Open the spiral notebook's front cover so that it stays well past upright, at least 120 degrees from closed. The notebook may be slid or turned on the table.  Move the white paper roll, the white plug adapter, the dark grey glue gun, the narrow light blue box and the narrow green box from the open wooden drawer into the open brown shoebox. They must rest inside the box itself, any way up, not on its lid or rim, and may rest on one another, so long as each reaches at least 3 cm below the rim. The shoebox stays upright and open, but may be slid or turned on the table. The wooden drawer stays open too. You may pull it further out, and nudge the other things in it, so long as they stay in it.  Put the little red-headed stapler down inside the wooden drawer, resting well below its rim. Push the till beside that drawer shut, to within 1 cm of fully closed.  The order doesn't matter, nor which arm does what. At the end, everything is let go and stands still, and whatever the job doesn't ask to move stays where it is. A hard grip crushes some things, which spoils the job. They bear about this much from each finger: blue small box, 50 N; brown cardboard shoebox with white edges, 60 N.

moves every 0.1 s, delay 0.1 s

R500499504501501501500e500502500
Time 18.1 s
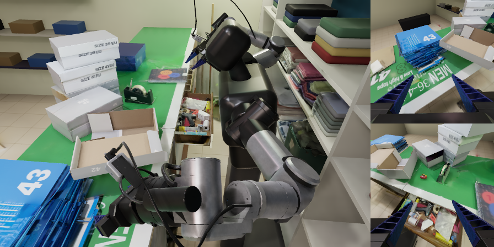C535 R507626574423559475471503596104e616602566 L456621347430554547556502582103e557607343

R500494514503502503500e501506500
R500488528506505506500e501513501
R502483543509508509500e502520501
R506478554511511511500e501527501
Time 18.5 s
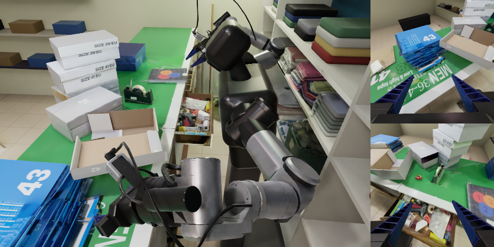C535 R507623582419556483476494597104e616606567 L456621347430554547556502582103e557607343

R511476564511514513500e499532502
R518475572510516514500e497537503
R526479578509519514500e493540503
R533486581507521514500e489543503
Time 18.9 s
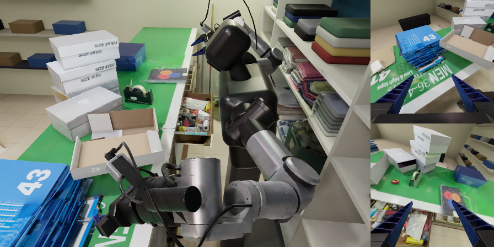C535 R514614610410542510499476597104e615619568 L456621347430554547556502582103e557607343

R540498580503522513500e484545503
R543513578499522512500e479545503
R543529572495521511500e474544503
R538545564491520510500e470542502
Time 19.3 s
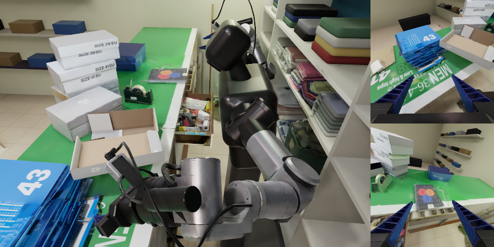C535 R531616644413526541534474590104e608637569 L456621347430554547556502582103e557607343

R530559553488518508500e466540501
R519570541486514506500e464535500
R508575529485511505500e464530499
R498577518484509503500e464526498
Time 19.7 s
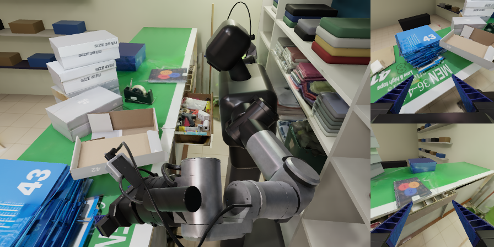C535 R543638663422526556556490582104e597651569 L456621347430554547556502582103e557607343

R489573508484505502500e466521498
R483564501486503502500e469516498
R482553497488502502500e474513497
R484538494491500501500e481509498
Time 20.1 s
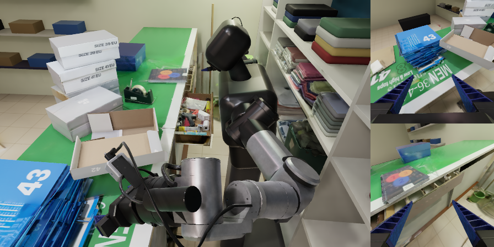C535 R540670668427538557564511576104e582660568 L456621347430554547556502582103e557607343

R489521496495500500500e489504499
R496508498e496502499
R499502499
hold
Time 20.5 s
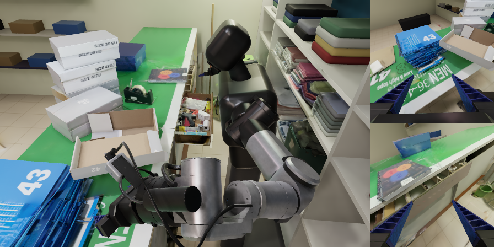C535 R536678667427541554564516575104e578662568 L456621347430554547556502582103e557607343

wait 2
R497518502501500503500
R495536504503500505500
R491541502501500505500
R488531503501500504500
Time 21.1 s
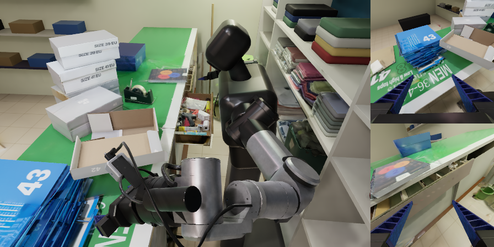C535 R535685668425537555564515576104e576664566 L456621347430554547556502582103e557607343

R482516503e498502499
R477508502e499502498
R476503501
R474501501
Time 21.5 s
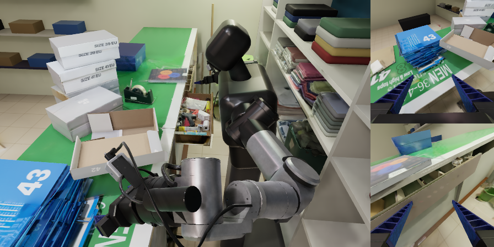C535 R528693670425534556564516575104e574665565 L456621347430554547556502582103e557607343

R474500501
R478500501
R484499500e502499501
R488500500e505499500
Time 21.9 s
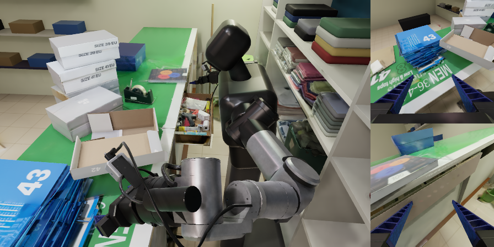C535 R519693670424534556563517576104e570665566 L456621347430554547556502582103e557607343

R495501500
R497500499
R497500499
R497500499
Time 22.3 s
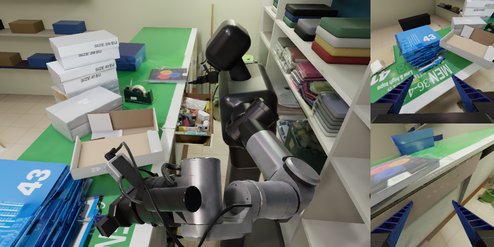C535 R518694671425534556564516575103e572665566 L456621347430554547556502582103e557607343

R497499499
R497499499
R497500499
R497500499
R501489503495504504460
R506478507489509508460
R503469517483517514460
R497468524478522518479
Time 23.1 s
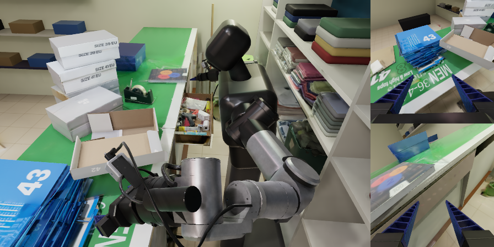C535 R519689673428535560569532565064e571664567 L456621347430554547556502582103e557607343

R491466526477523520492
R492466526476524520500
R490472524477521519500
R488476523480519518500
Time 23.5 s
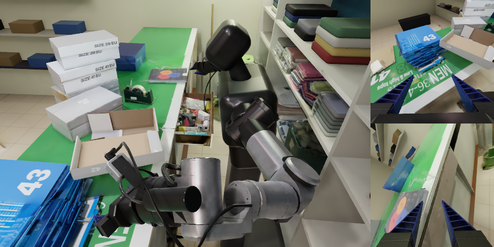C535 R517678682439539569571566526051e564660572 L456621347430554547556502582103e557607343

R486487521481516517500
R483492521484513517500
R482500520486511517500
R481505519487510516500
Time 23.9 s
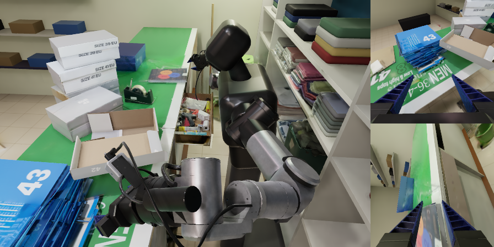C535 R511670693446543572550585487051e556649580 L456621347430554547556502582103e557607343

R488506510492505509500
R495503502497501502500
hold
hold
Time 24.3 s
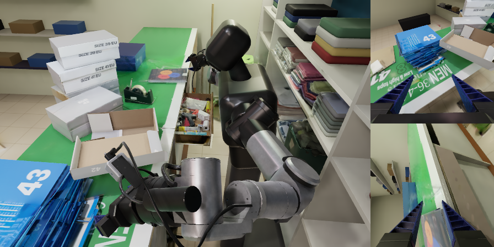C535 R508672696446544572540588475051e553643583 L456621347430554547556502582103e557607343

hold
hold
R498502497
R496505494
R494505493
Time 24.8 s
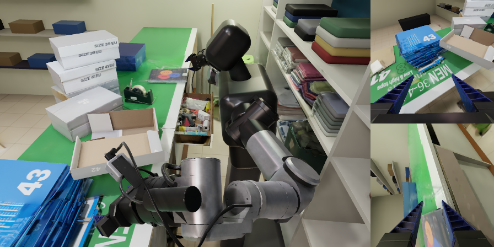C535 R507672696446544572540588475051e553644582 L456621347430554547556502582103e557607343

R494501495
R494499496
R494500495
R495496496
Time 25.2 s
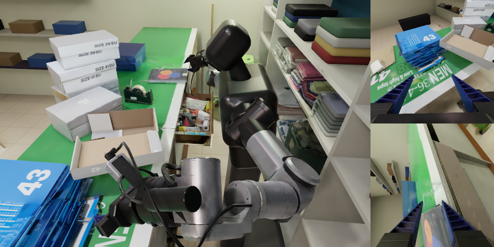C535 R505673694446544572540588475051e551646581 L456621347430554547556502582103e557607343

R497491498
R497488498
R498488498
R495486496
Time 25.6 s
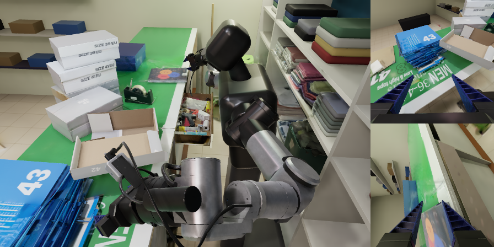C535 R504670693446544572540588475051e550647580 L456621347430554547556502582103e557607343

R492484493
R490483490
R490483490
R493490494
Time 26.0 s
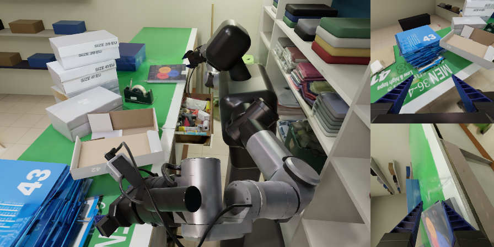C535 R501664690447544572540588475051e548647579 L456621347430554547556502582103e557607343

R497497498
R499502499
hold
hold
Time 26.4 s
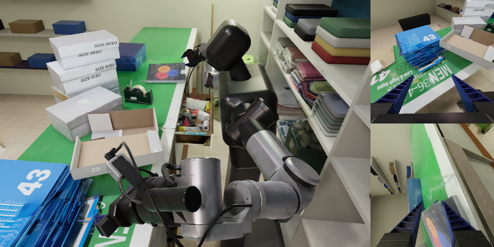C535 R500662690446544572540588475051e547648579 L456621347430554547556502582103e557607343

R494487488509488494500
R489474477517476488500
R493469472521474486500
R495469469522475486500
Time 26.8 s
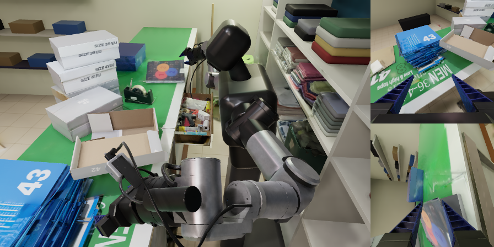C535 R497655683435539565552585501051e550648579 L456621347430554547556502582103e557607343

R496471464522475487500
R497471461522475487500
R500476459522476485500
R502479457522477484500
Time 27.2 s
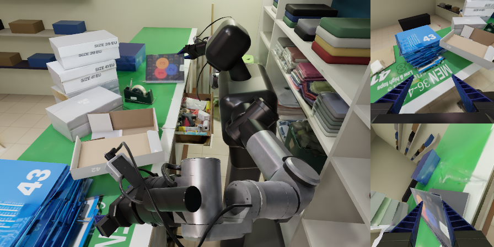C535 R494643667420535549558566547051e557649580 L456621347430554547556502582103e557607343

R505486457522477485500
R506490458522476485500
R509496458523476486508
R509498458524476487508
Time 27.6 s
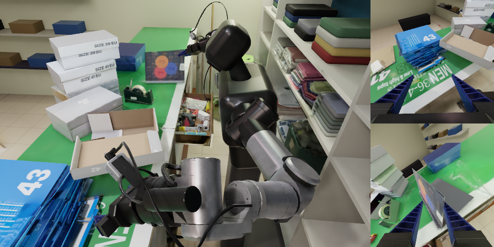C535 R495638651414539533548537579051e564648581 L456621347430554547556502582103e557607343

R511505456524479487512e535505494
R511508455524481488508e540508490
R510519456520486489512
R507523456517490491508
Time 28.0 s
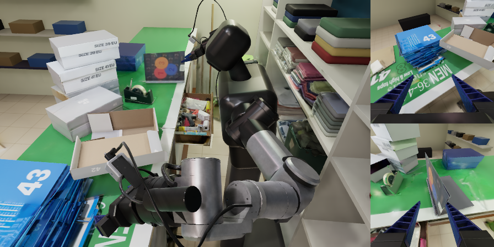C535 R499640630414547520520495598066e577651577 L456621347430554547556502582103e557607343

R505530458513492493511e530520474
R503533462510494494507e532518471
R504538469507496495509
R502537473505497497506
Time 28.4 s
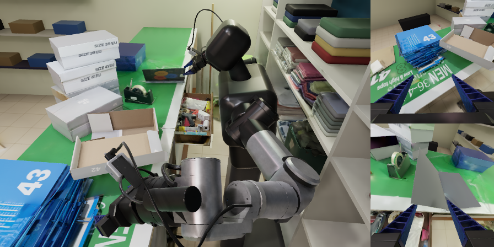C535 R500652614416551519508477597079e586660567 L456621347430554547556502582103e557607343

R502536479503498497500
R501534483504498497500e511514472
R501520491502499498500
R501507496
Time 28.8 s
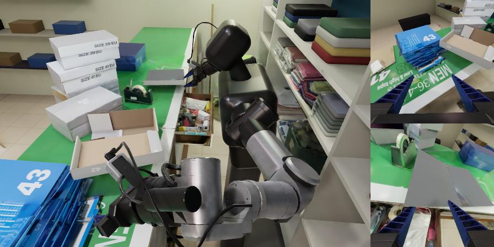C535 R501666606418553519504472596083e590667556 L456621347430554547556502582103e557607343

hold
hold
R519497500
R538495500
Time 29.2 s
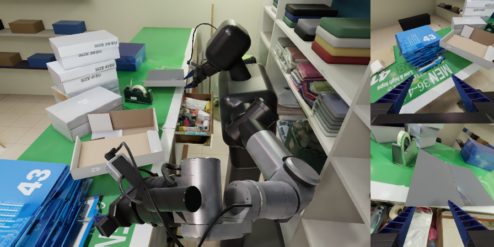C535 R502667605418554518503472596083e591667554 L456621347430554547556502582103e557607343

R527498483496503499478
R507501463491505497478
R491501447488503496487
R485502442486502496500e506494503
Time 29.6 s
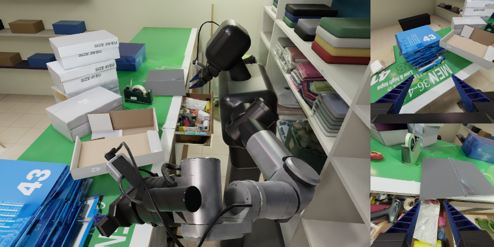C535 R509666595420557517508482598062e596666550 L456621347430554547556502582103e557607343

R483502440483497494500e506485520
R487505440479493491500
R495507445480494485500
R498506448483495481500e488462550
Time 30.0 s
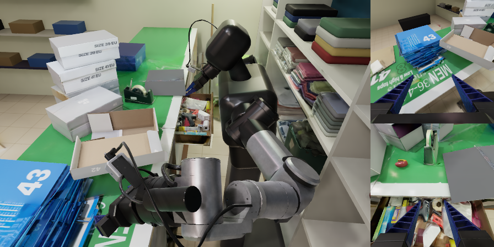C535 R503668570427568497505510599062e596660559 L456621347430554547556502582103e557607343

R504507451488495478500e487450553
R511512454491496475500
R515512457495496476500
R517511459497496477500e467445535
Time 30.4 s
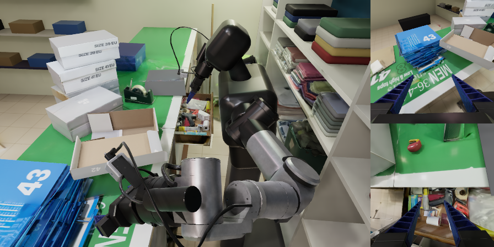C535 R505670552449584480506526596062e589645577 L456621347430554547556502582103e557607343

R521512460498495479500e469442528
R525514463498495479500
R526513463498494481500
R527513465498493482500
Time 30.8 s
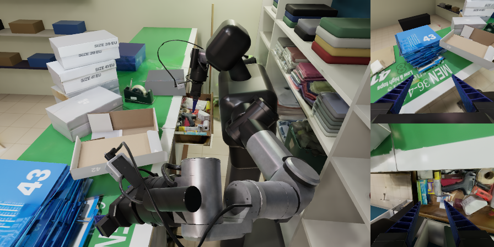C535 R514676533482595473509529595062e573622589 L456621347430554547556502582103e557607343

R528513465497492483500
R528514466496493483500
R516508481498496490500
R505502493499498497500
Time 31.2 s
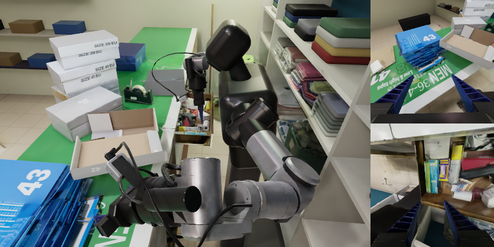C535 R525681519507595468507531595062e558609591 L456621347430554547556502582103e557607343

hold
hold
hold
R501513497
R502526494
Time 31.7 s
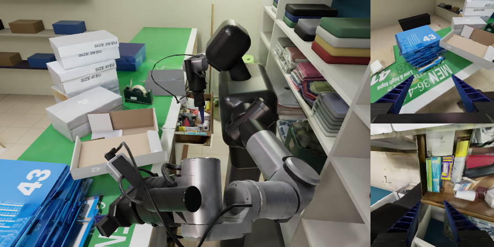C535 R525682518508594468507532595062e556612590 L456621347430554547556502582103e557607343

R504531490499501499500
R504530490
R505530490
R505531491
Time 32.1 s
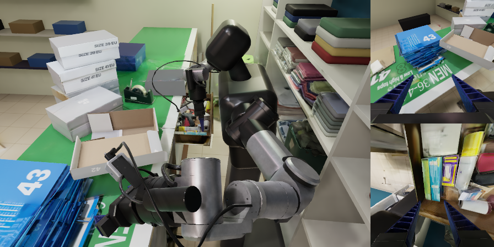C535 R526694515507594467507532594062e555622590 L456621347430554547556502582103e557607343

R504519495
R503505498
hold
hold
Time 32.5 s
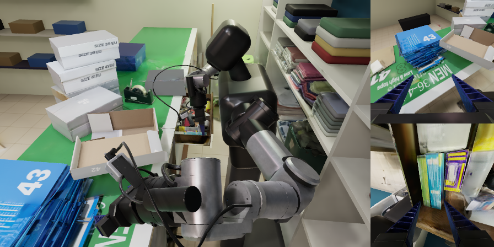C535 R527700513508594467508532594061e555629588 L456621347430554547556502582103e557607343

hold
R500503500
R500505501
R500506500
R500506500
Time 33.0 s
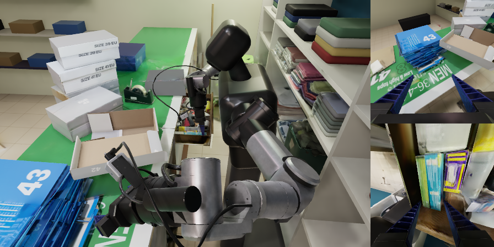C535 R527702513508594467508532594061e555629588 L456621347430554547556502582103e557607343

R501505500
R501504500
R501503501502501500500
R501503503505501500500
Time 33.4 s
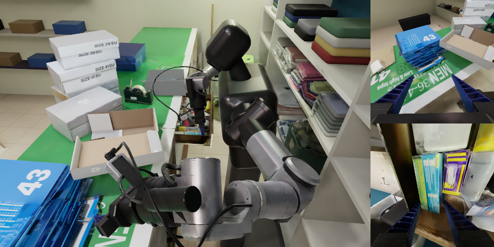C535 R527703513508594468508531595061e555631588 L456621347430554547556502582103e557607343

R501501503505500500500
R500501503505499500500
R500501503505499500500
R500501503505500500500
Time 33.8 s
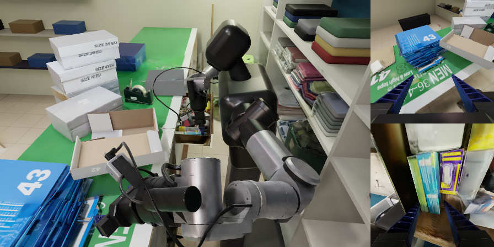C535 R527704515508596474509525596061e552633587 L456621347430554547556502582103e557607343

R500501504505500500500
R500501504506499500500
R500502504506499500500
R500501503505499500500
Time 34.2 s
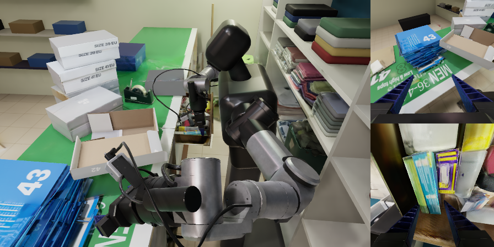C535 R527705517509598483509516598061e548635585 L456621347430554547556502582103e557607343

R500500502502500500460
R500500500500500500460
R500500500500500500460
R501500499500500500460
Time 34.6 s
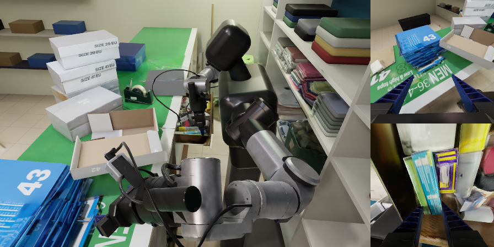C535 R527705517509599486509514599042e546636584 L456621347430554547556502582103e557607343

R501500500500500500460
R501501500500500500460
R500501500
R500500500
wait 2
R501486502500500498490
R501471505500500496490
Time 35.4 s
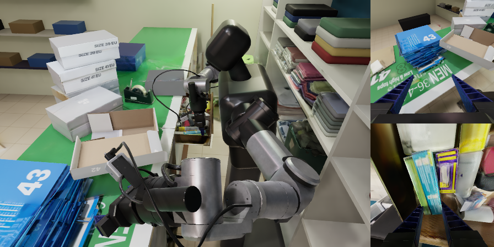C535 R528704517510598486509514599042e546635584 L456621347430554547556502582103e557607343

R496454505500499498490
R496444503500499499490e485459505
R490440499500499503490e482453503
R486439496501500507490
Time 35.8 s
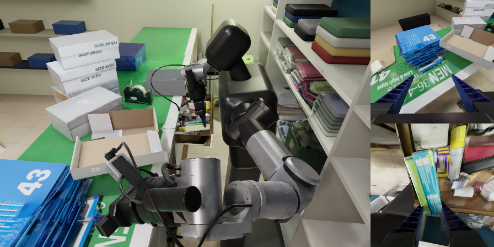C535 R529685518516598485509514599042e540625585 L456621347430554547556502582103e557607343

R474445487501498506490
R463451478501495505490
R456455470500494503490e447476465
R452458467500494501490e452470460
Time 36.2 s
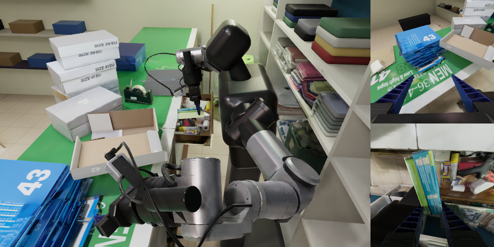C535 R518663511510599486504513599042e524614578 L456621347430554547556502582103e557607343

R451460467500495500490
R451461465500495500490
R450467464500495501490
R449473464500495501490
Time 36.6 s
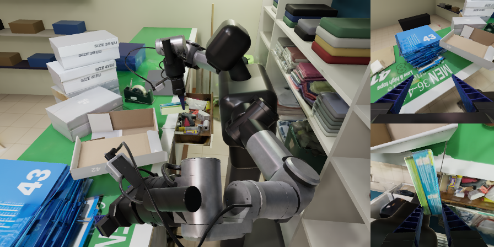C535 R498647497512599487494513599042e507603559 L456621347430554547556502582103e557607343

R447482464500495500490
R446488463500496500490
R447496464500496500490
R447501464500497500490
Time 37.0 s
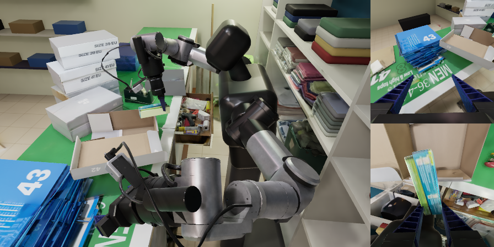C535 R479641484513598488485514598042e500593540 L456621347430554547556502582103e557607343

R460516473501499500490
R471528483501500501490
R486543493
R496553498
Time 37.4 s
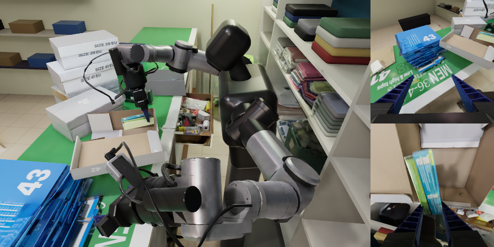C535 R462648472512599490480513597042e498593516 L456621347430554547556502582103e557607343

R501556501
R502554501e496521513
R501542501e498514509
R501531503
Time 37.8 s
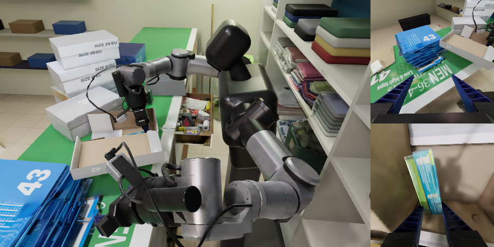C535 R461670471512599489480514597042e495603520 L456621347430554547556502582103e557607343

R501515500500500500515
R501505500500500500515
R500500499499500500513
hold
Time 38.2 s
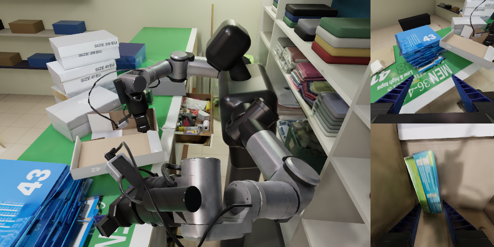C535 R461678472513599489480513597054e495606522 L456621347430554547556502582103e557607343

hold
hold
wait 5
R498480502
R497461503
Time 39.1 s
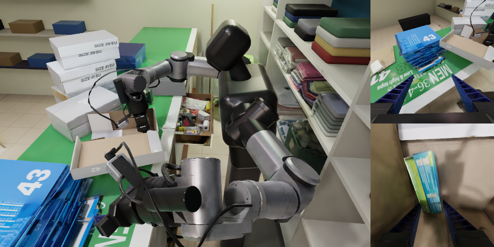C535 R461676472513598489480514597055e495605521 L456621347430554547556502582103e557607343

R495444502
R497438501
R497448506501509501500
R496462511502518501500
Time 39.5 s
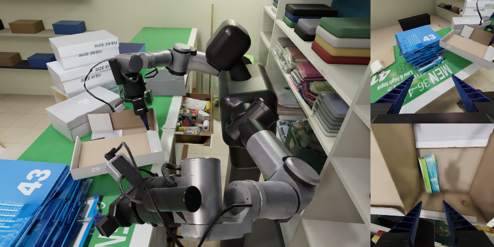C535 R460655473513599489483514598055e497596519 L456621347430554547556502582103e557607343

R495477520503525500500
R495485523504530500500
R495494528505534500500
R495499529505536500500
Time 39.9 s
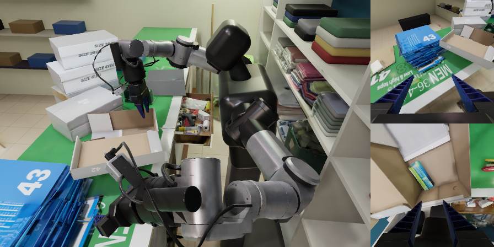C535 R458646481508599489523509597055e498590526 L456621347430554547556502582103e557607343

R494502532504536500500
R494502534504536500500
R494503538505536499500
R493504540505536499500
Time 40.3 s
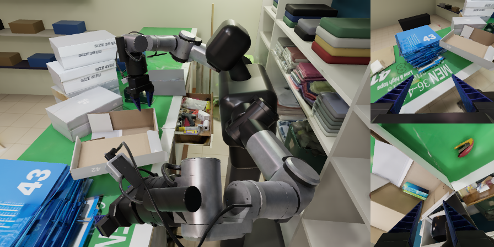C535 R456646495503600492571503570055e501588539 L456621347430554547556502582103e557607343

R492506544505537500500
R491508548505537500500
R491509551505537500500
R490510554505537500500
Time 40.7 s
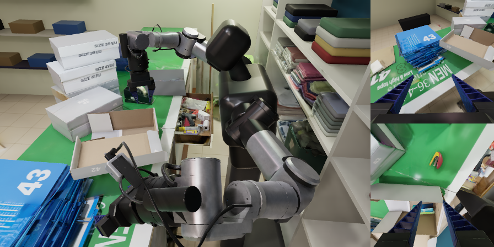C535 R453648511501600497596500529055e505587549 L456621347430554547556502582103e557607343

R492516547504532499500
R493521540503527499500
R495530526502517500500
R497537515502509500500
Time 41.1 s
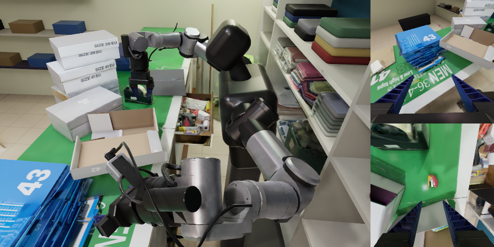C535 R449655531501600502598499479055e508590556 L456621347430554547556502582103e557607343

R501525506501503499500
R502508502
hold
hold
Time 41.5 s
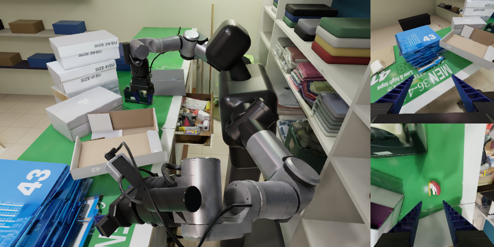C535 R449663534502600503596499474055e509593559 L456621347430554547556502582103e557607343

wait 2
R502514501
R505529502
R508533504
R506528503
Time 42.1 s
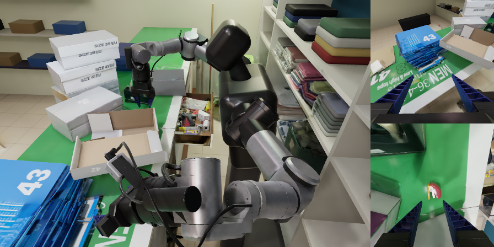C535 R449670534501600502596500473055e509595561 L456621347430554547556502582103e557607343

R503522502
R503519501
R502511501501500500460
R501505501501500500460
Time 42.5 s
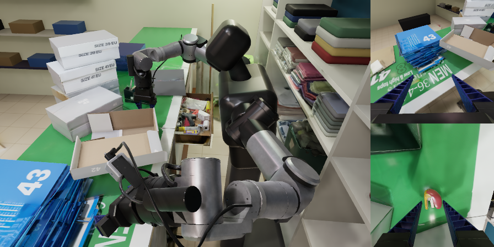C535 R451678534501600503596500473049e510598562 L456621347430554547556502582103e557607343

R500501500500500500460
R500501501500500500462
R500501501500500500462
R500501501500500500462
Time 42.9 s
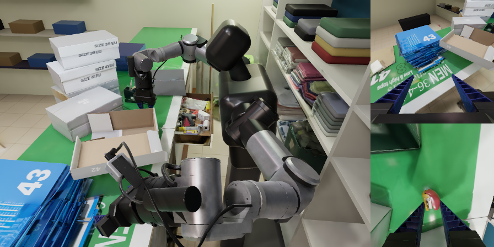C535 R451679534501600503596500473039e510598562 L456621347430554547556502582103e557607343

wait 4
R511490499
R521479497500499499490
R539482490500497498490
R553492485500496498490
R561498483499494497490
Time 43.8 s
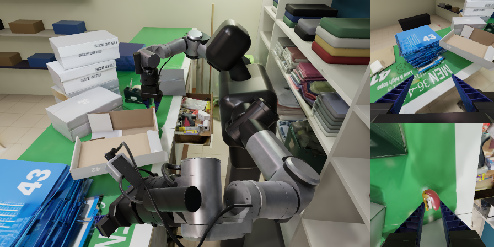C535 R463674533503600503596498474039e516594568 L456621347430554547556502582103e557607343

R560498482499494497490e523500520
R560498483499495497490e521502518
R561500484499495496490
R561499485500495496490
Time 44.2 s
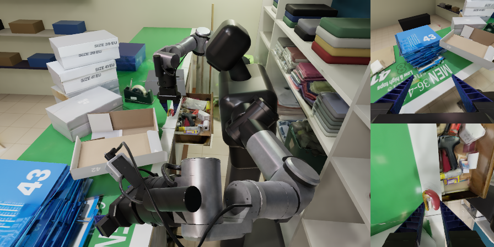C535 R484674527507600502598494479039e525593576 L456621347430554547556502582103e557607343

R561499485500495497490
R557501485499495498490
R555503486499495498490e510503507
R543515489500496498490e500511504
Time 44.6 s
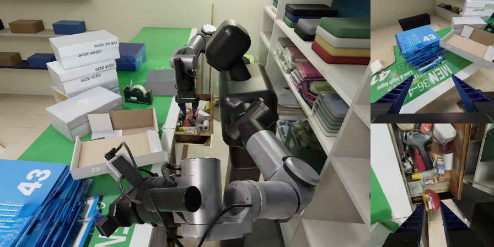C535 R512675520512599501598488485039e532592579 L456621347430554547556502582103e557607343

R533526492500496497490
R520539494500497497490
R511548496
R509546497
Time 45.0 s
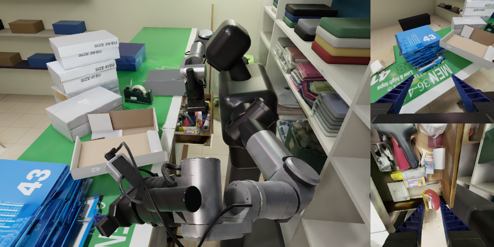C535 R522687516514599502598486489039e529599580 L456621347430554547556502582103e557607343

R508541498500500500490
R505532500e497527501
R506524500e500523502
R502512500500500499514
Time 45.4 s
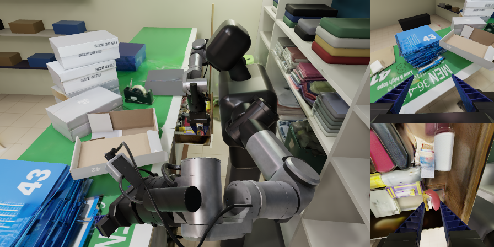C535 R524702516514599502598487489039e525609579 L456621347430554547556502582103e557607343

R501503500500500499512
R500499500500500500510
hold
hold
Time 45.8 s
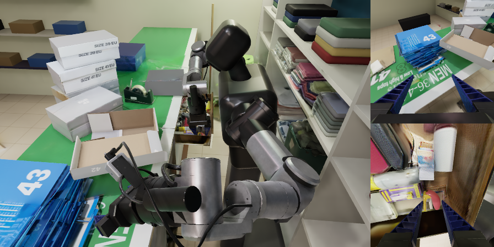C535 R525705516515599502598486489049e525611579 L456621347430554547556502582103e557607343

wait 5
R497483500
R495466499
R491462498498488501500
R491464499496478501500
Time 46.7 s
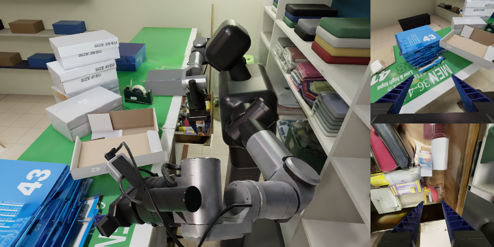C535 R524696516516599502599485492049e527606580 L456621347430554547556502582103e557607343

R493472505494471501530
R496480510494466501531e515495508
R501489518494466500518e520499511
R505495522494466500500
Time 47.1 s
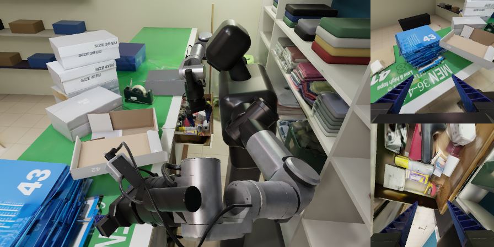C535 R523685519514599501591487539078e532600582 L456621347430554547556502582103e557607343

R507499527494466499500
R510501529494465499500
R509503530494467499500
R510503529494466499500
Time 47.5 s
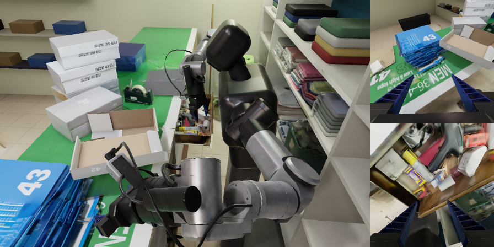C535 R526684530515599499557492581079e544597586 L456621347430554547556502582103e557607343

R510502529494466499500
R510502529494466499500
R506502517497482499500
R502501505
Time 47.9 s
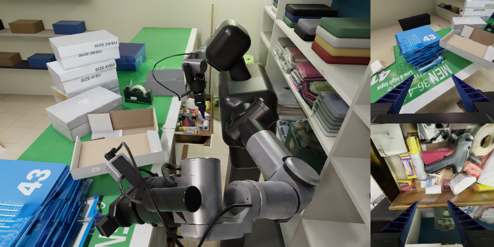C535 R530685541516599498512500599079e554593588 L456621347430554547556502582103e557607343

hold
hold
R503515500
R506529500
R510532498
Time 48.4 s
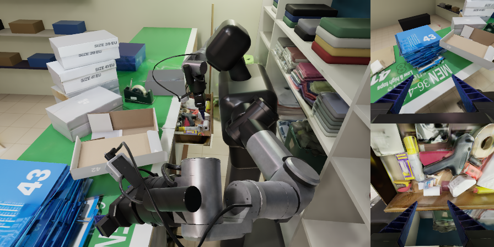C535 R529687542515599499511499599079e554594588 L456621347430554547556502582103e557607343

R509530498
R507524498
R506519499
R504518499
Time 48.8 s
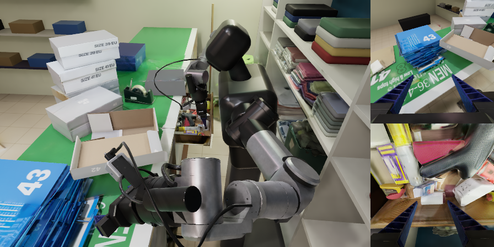C535 R532700541516599499511499599079e551599588 L456621347430554547556502582103e557607343

R504517499
R503510500500500500460
R502504500500500500460
R501501499500500500460
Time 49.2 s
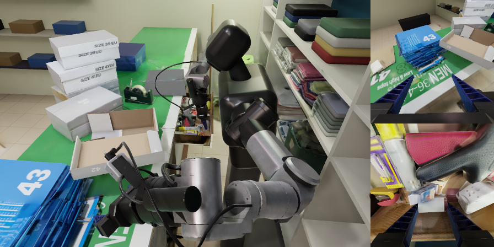C535 R533705541516599499511499599066e549602589 L456621347430554547556502582103e557607343

R501501499500500500460
R501501499500500500460
R501501499500500500460
hold
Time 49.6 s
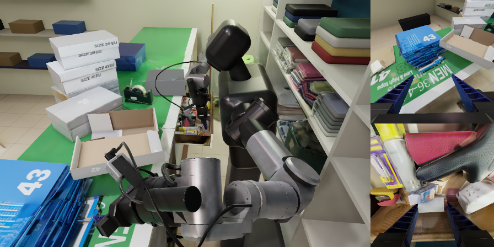C535 R533705541516599499512499599064e549602589 L456621347430554547556502582103e557607343

hold
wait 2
R499486500
R496472500
R493456501
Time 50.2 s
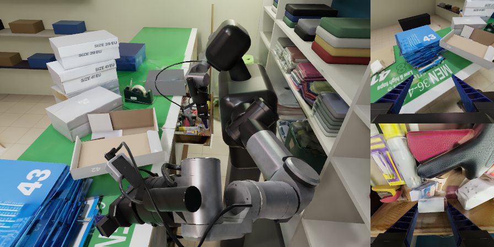C535 R534703541517599499512499599064e550601589 L456621347430554547556502582103e557607343

R495447500
R492443499
R490441497500498502490
R477446488501496502490
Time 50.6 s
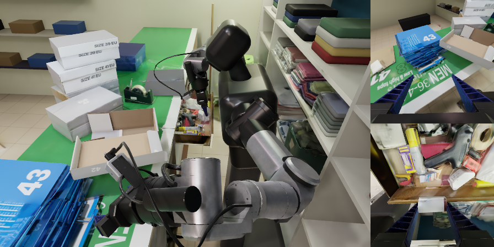C535 R533679541518598499511499599064e555591587 L456621347430554547556502582103e557607343

R465453480502496503490
R456458471502494503490
R452461467503494503490e427514475
R451462465502493502490e431507465
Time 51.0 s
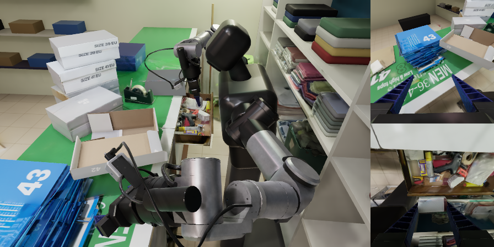C535 R519660532515599504505496600064e539592582 L456621347430554547556502582103e557607343

R452462465502493502490
R451466465502495502490
R450470464502495501490
R450476465503495501490e475464445
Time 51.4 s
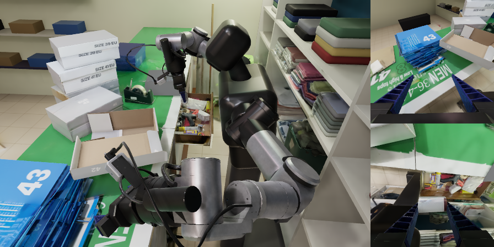C535 R502647519513599507496493600064e517591568 L456621347430554547556502582103e557607343

R449481465504495502490
R447489464503496502490
R446495463503496501490
R448501465503497501490
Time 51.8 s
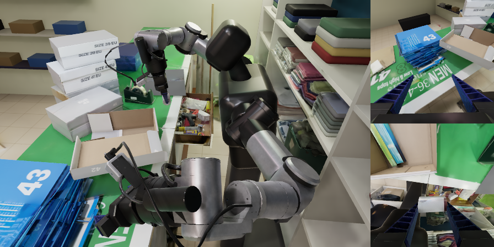C535 R480640504511599513486489598064e506580544 L456621347430554547556502582103e557607343

R450504466503497502490
R463518477502499502490
R475530487502501503490
R489545496
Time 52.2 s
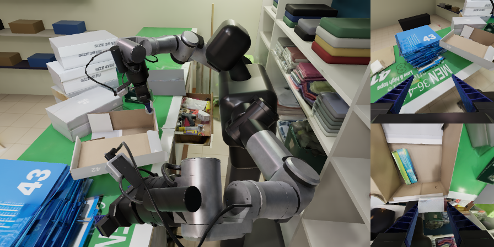C535 R461645490508598517480485597064e501583515 L456621347430554547556502582103e557607343

R498553499
R501555502
R501553501
R501541501
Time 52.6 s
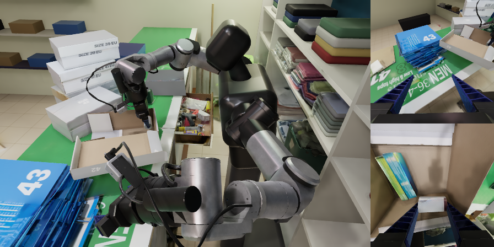C535 R458666489507598518481484597064e498591516 L456621347430554547556502582103e557607343

R502531501
R501516501500500499514
R501506501500500499509
R500501500500500500507
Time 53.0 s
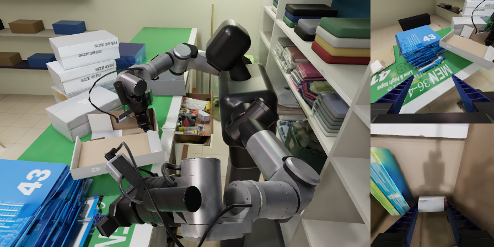C535 R459676490508598518481484597069e497596517 L456621347430554547556502582103e557607343

hold
hold
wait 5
R499482498
R498463496
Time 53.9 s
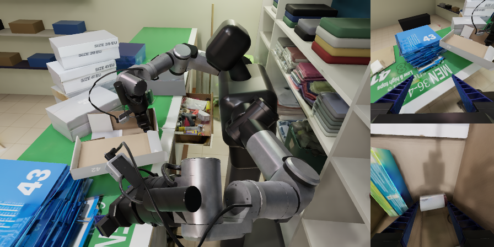C535 R459675490509598518480484597073e497596516 L456621347430554547556502582103e557607343

R497445495
R499439498
R506447507498505501500
R514459516498509501500
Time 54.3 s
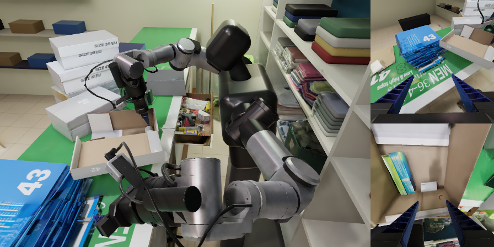C535 R459655490509598517482484597073e500588516 L456621347430554547556502582103e557607343

R528477534498515500500
R539490542496520500500
R544499549496521500500e523494583
R545502549497520499500e530502577
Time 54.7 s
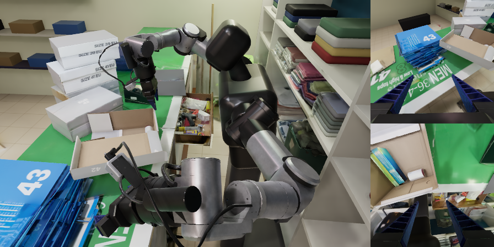C535 R471646504511599510509489599073e506579539 L456621347430554547556502582103e557607343

R544507548496518499485
R543510547496517500485
R543516547498516500492
R543520547498515499500
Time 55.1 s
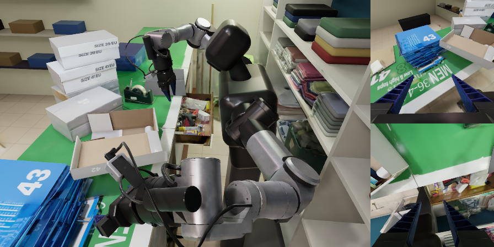C535 R489649524513599501536494593059e523581567 L456621347430554547556502582103e557607343

R542524546498512499500e554517542
R541526546498512499500e557518535
R541527545498512500500
R541527546498512500500
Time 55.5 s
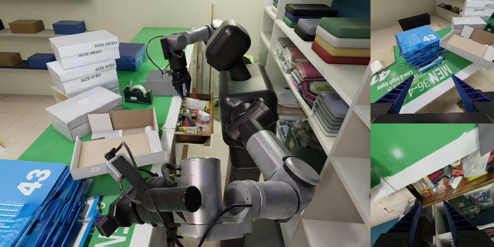C535 R505659544513599495554497584059e546586583 L456621347430554547556502582103e557607343

R541527545498512499500
R541527545498512499500
R535529539498510499500
R530532532499509499500
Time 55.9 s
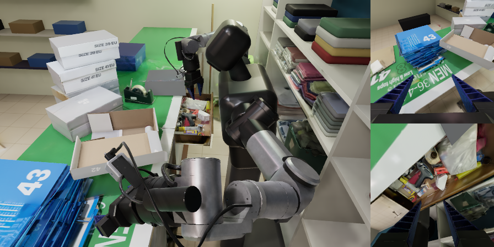C535 R521670562511599491567500575059e570589587 L456621347430554547556502582103e557607343

R519537520499506499500
R510540510499504499500
R505524503e494495499
R503507501e497495499
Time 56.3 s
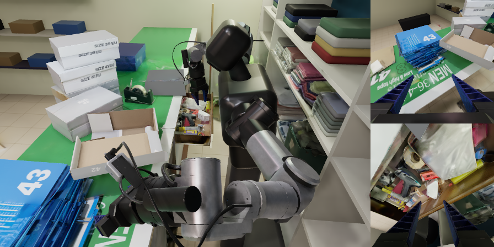C535 R528684569511599488572500569059e576589586 L456621347430554547556502582103e557607343

hold
hold
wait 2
R500514497505500503500
R502528493510501505500
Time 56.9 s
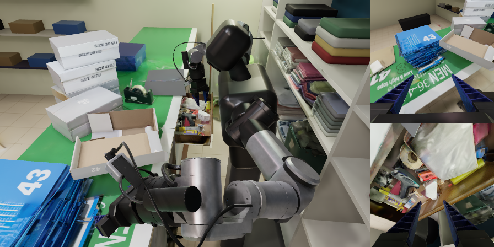C535 R528685570511599488572500569059e575588586 L456621347430554547556502582103e557607343

R507531488509500503500
R506529489508500503500
R504524494504500502500
R505519495
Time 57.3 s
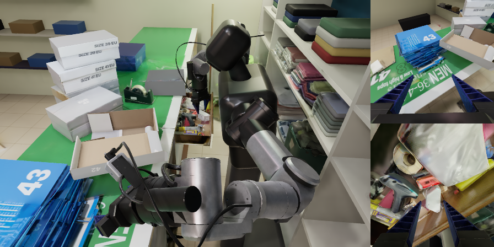C535 R528698567504600503574495567059e572589586 L456621347430554547556502582103e557607343

R503517500
R503517501
R502511501501500499460
R502504500501500499460
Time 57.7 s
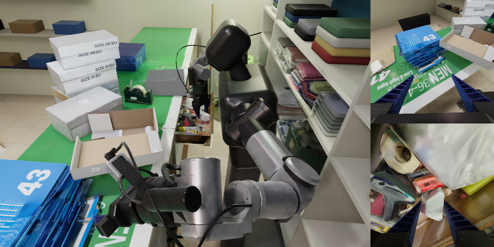C535 R529705567504600504574495568052e569590587 L456621347430554547556502582103e557607343

R501500500500500500460
R501500500500500500460
R501500500500500500460
R501500500500500500460
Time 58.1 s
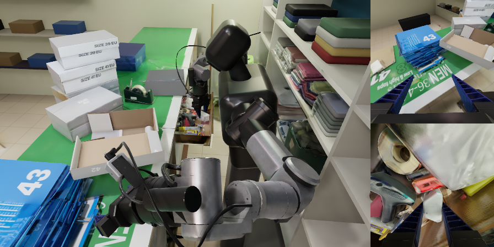C535 R529705567504600504574494568043e568591587 L456621347430554547556502582103e557607343

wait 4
R497486500
R494472501
R492454501
R494444500
R488443494500501502490
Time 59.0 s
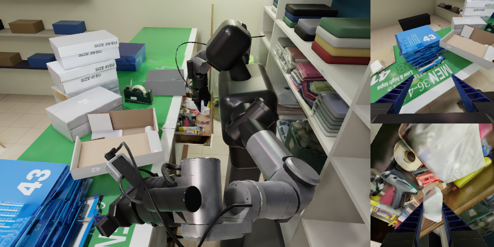C535 R529691567505600504574494567043e574588586 L456621347430554547556502582103e557607343

R483445489500502502490e503491496
R470453477500504502490e479494501
R460462467500507502490
R455466459499507503490
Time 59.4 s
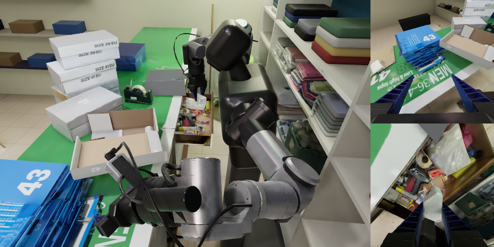C535 R523673561505600503577494564043e575586585 L456621347430554547556502582103e557607343

R452467458499507503490
R452468457499508503490
R452467456499508503490
R453468456499507502490
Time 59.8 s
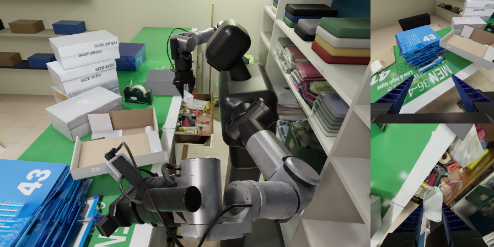C535 R502658542502600502585497552043e548588584 L456621347430554547556502582103e557607343

R453470455499508502490
R452475454499508503490
R451478455499508503490
R452484455499508502490
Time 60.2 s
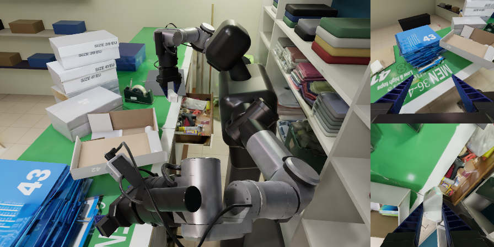C535 R482648524499600501591500542043e524588572 L456621347430554547556502582103e557607343

R452489454499508502490
R452494454499509501490
R452497454499509501490
R451499454499509502490
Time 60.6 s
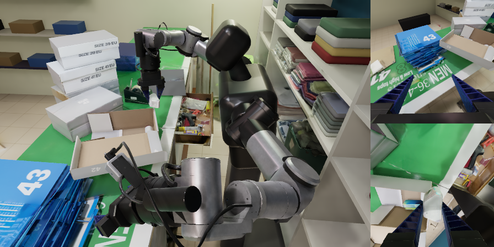C535 R462645504497600500595503531043e508587552 L456621347430554547556502582103e557607343

R451499454498508502490
R460508462499507501490
R468518471499507501490
R482534485499504501490
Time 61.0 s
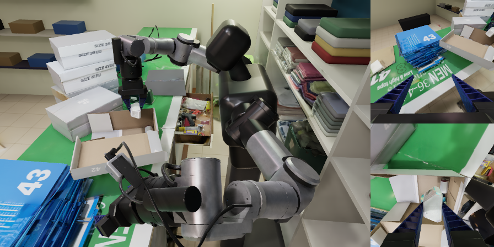C535 R444648487496600499597505522043e499590529 L456621347430554547556502582103e557607343

R493546494
R500554500
R501553500
R501542501
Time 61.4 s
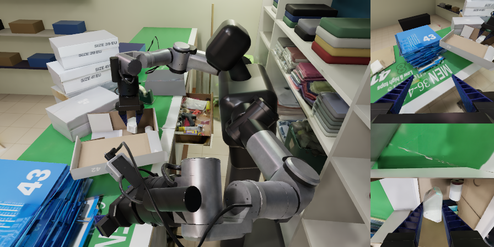C535 R441666484494600498598506520043e496598527 L456621347430554547556502582103e557607343

R502531500
R501515499500500500514
R501505499500500499511
R500499499500500500510
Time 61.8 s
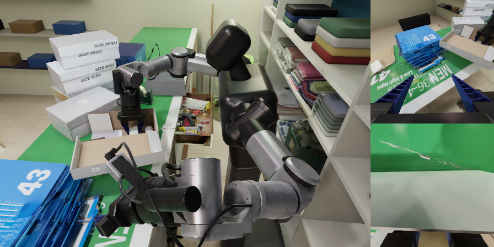C535 R441677485495600498598505520048e495604529 L456621347430554547556502582103e557607343

hold
hold
hold
hold
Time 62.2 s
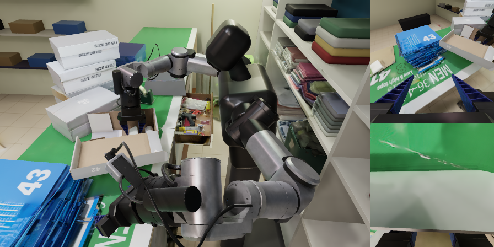C535 R441677485495600498598505520052e496603528 L456621347430554547556502582103e557607343

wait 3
R501480500
R501460500
R499444500
R500439501
R509448509500500502500
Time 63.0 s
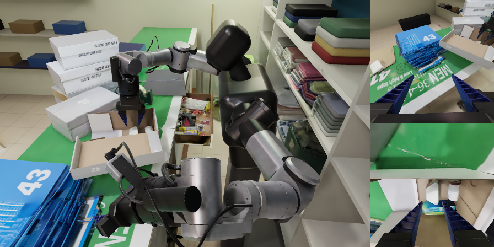C535 R442663485495600499598505520052e496597527 L456621347430554547556502582103e557607343

R519460517499500503500
R535479533499499504500
R546493541499498505500
R552505547500496505500
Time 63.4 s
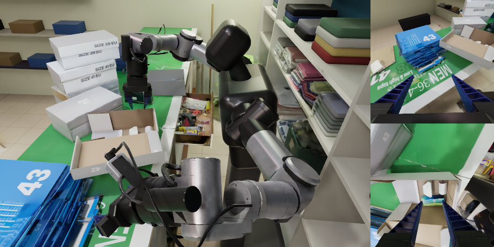C535 R451645495490599497598511518052e504587544 L456621347430554547556502582103e557607343

R552508545500496504500
R552513544500498504495
R550518544500498504495e553510553
R550524543500498503500e558512546
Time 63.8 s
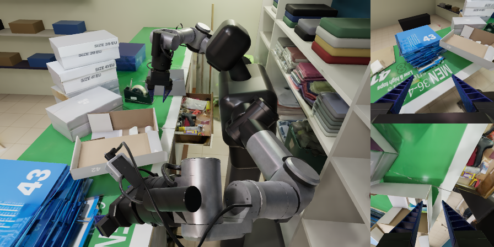C535 R472648514482598496596518520050e523587571 L456621347430554547556502582103e557607343

R548528542499499502500
R548530543500499502500
R549532543500499502500
R549533543500499501500
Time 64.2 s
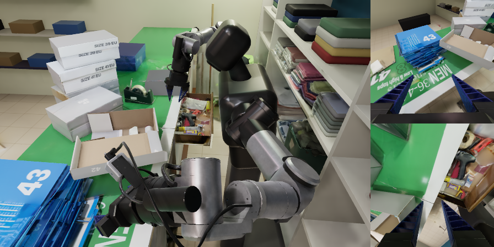C535 R491659532477597494595524522048e552588585 L456621347430554547556502582103e557607343

R549533543500500501500
R544534537
R539536531499501500500
R525541519e517487488
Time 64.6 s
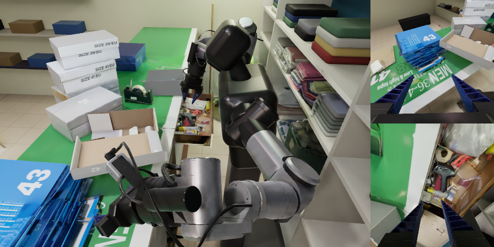C535 R508672549474596494593527523048e580583582 L456621347430554547556502582103e557607343

R515545509e491492498
R510528501
R507510498
R501502499
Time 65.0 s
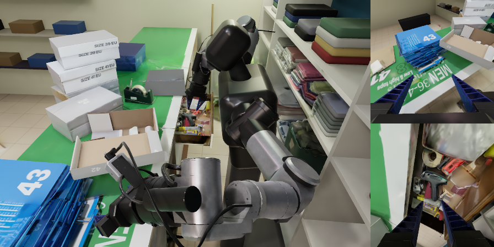C535 R513684552474596494594527522048e583580580 L456621347430554547556502582103e557607343

R502501499
hold
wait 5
R497516501500499501500
R494532502
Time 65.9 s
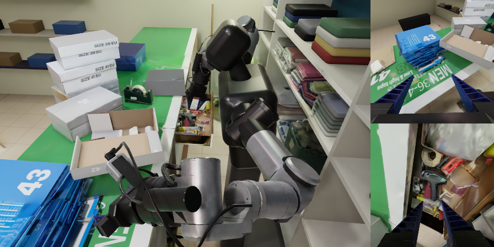C535 R513686552474596493594527523048e581581581 L456621347430554547556502582103e557607343

R497533500
R497527500
R495522500
R495519500
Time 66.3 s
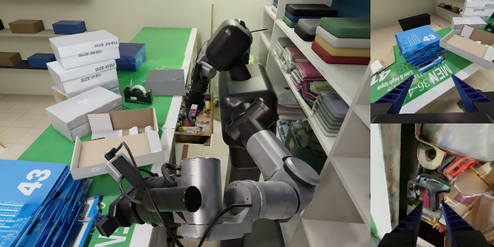C535 R511698552473596493593527523048e573585585 L456621347430554547556502582103e557607343

R497510500500499500460
R500503500500499500460
R499500501500500500466
R499500501500500500468
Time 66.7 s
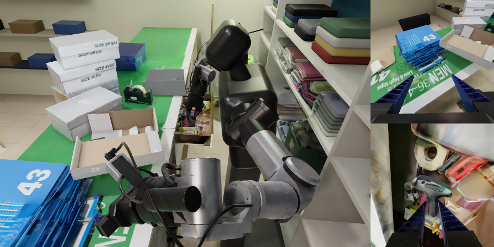C535 R510701552474596493593527524032e570588586 L456621347430554547556502582103e557607343

R500500501500500500468
R500500501500500500468
hold
hold
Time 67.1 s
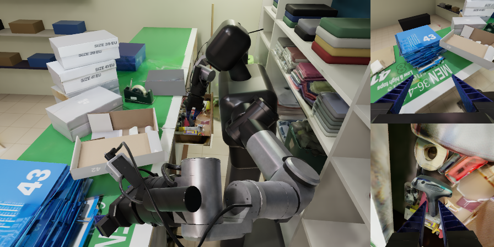C535 R510701552474596492593527524032e570587586 L456621347430554547556502582103e557607343

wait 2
R502491500
R504481500
R510473497
R517471496499499500490
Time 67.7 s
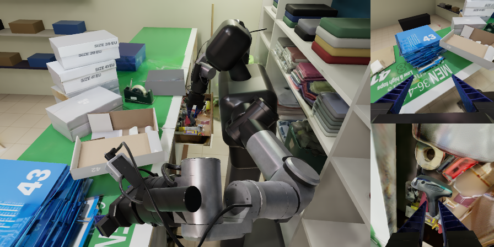C535 R512696553474596493593527524032e574585584 L456621347430554547556502582103e557607343

R510457496
R499443497499500500490
R485443488501501502490
R477450481502503502490e495495498
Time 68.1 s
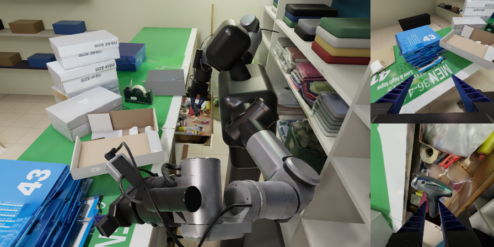C535 R516678551476597491594525522032e585579578 L456621347430554547556502582103e557607343

R468458467502503502490e470500510
R462464461502505502490
R460465456501504503490
R459465455501505502490
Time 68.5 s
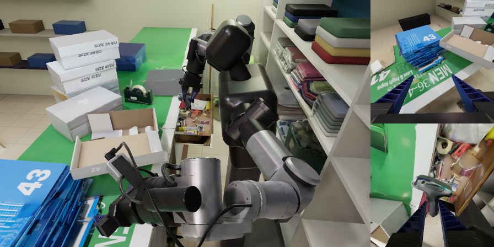C535 R503662537475597495596525514032e570582582 L456621347430554547556502582103e557607343

R457465454500505502490
R457465453499504503490
R458470454500505502490
R459475453500506501490
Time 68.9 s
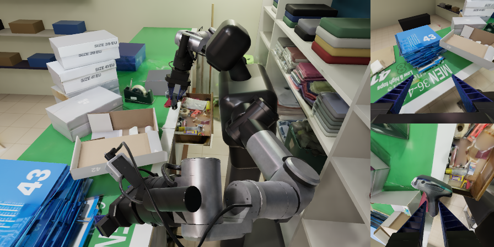C535 R486649519474596498596526505032e533595580 L456621347430554547556502582103e557607343

R459482453500506501490
R458486453500506501490
R458492453500506500490
R457496452500506500490e472486446
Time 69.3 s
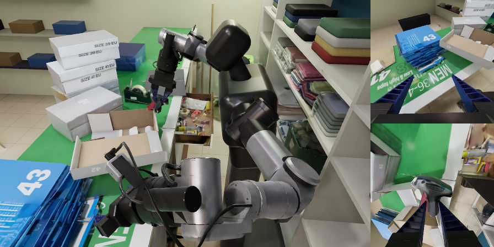C535 R471643502473596500596527497032e511595563 L456621347430554547556502582103e557607343

R459500453500506500490e478485446
R458501455501507501490
R469515467501505501490
R480527478500503501490
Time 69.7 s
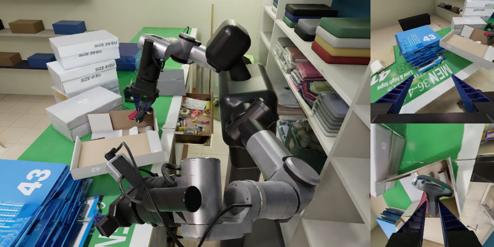C535 R452644481473596503596527488032e500592540 L456621347430554547556502582103e557607343

R491540491
R498548497
R502540500
R503529499
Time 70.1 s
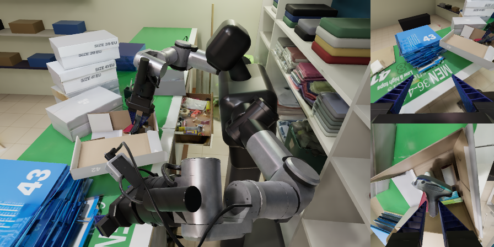C535 R448660478473596504595528486032e498598536 L456621347430554547556502582103e557607343

R501514498500499500514
R501505499500499499511
R500500498500500500509
hold
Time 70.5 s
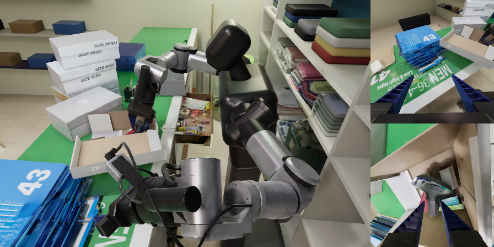C535 R448665478473596504595527486042e497602537 L456621347430554547556502582103e557607343

hold
hold
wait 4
R504480500
R507461499
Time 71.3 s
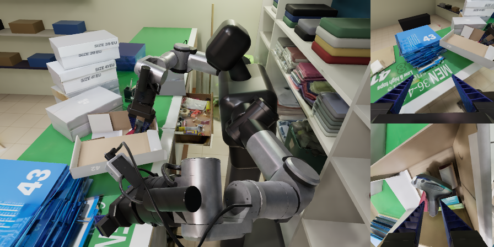C535 R449664477473596504595527486042e497600536 L456621347430554547556502582103e557607343

R503445498
R500441500
R498463500
R498488500
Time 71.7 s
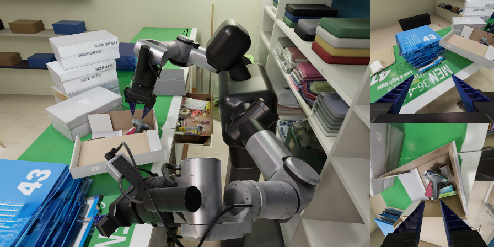C535 R450646477473596504595527487042e499592534 L456621347430554547556502582103e557607343

hold
hold
hold
hold
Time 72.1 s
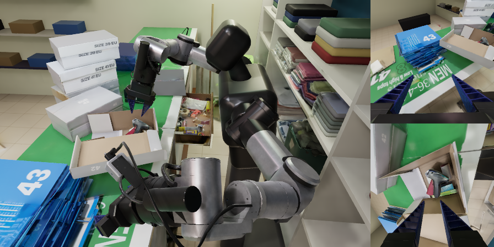C535 R450643477472596504595528486042e499590534 L456621347430554547556502582103e557607343

hold
hold
hold
hold
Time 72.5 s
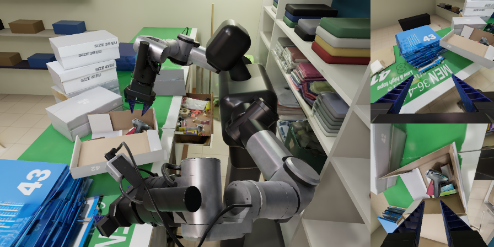C535 R450643477473596504595528486042e499590534 L456621347430554547556502582103e557607343

hold
hold
hold
hold
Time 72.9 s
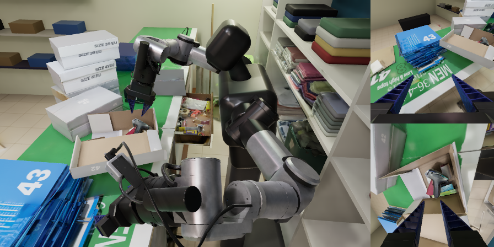C535 R450643477473596504595528486042e499590534 L456621347430554547556502582103e557607343

hold
hold
hold
hold
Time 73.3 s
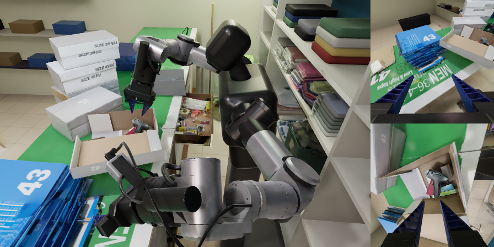C535 R450643477473596504595527486042e499590534 L456621347430554547556502582103e557607343

done
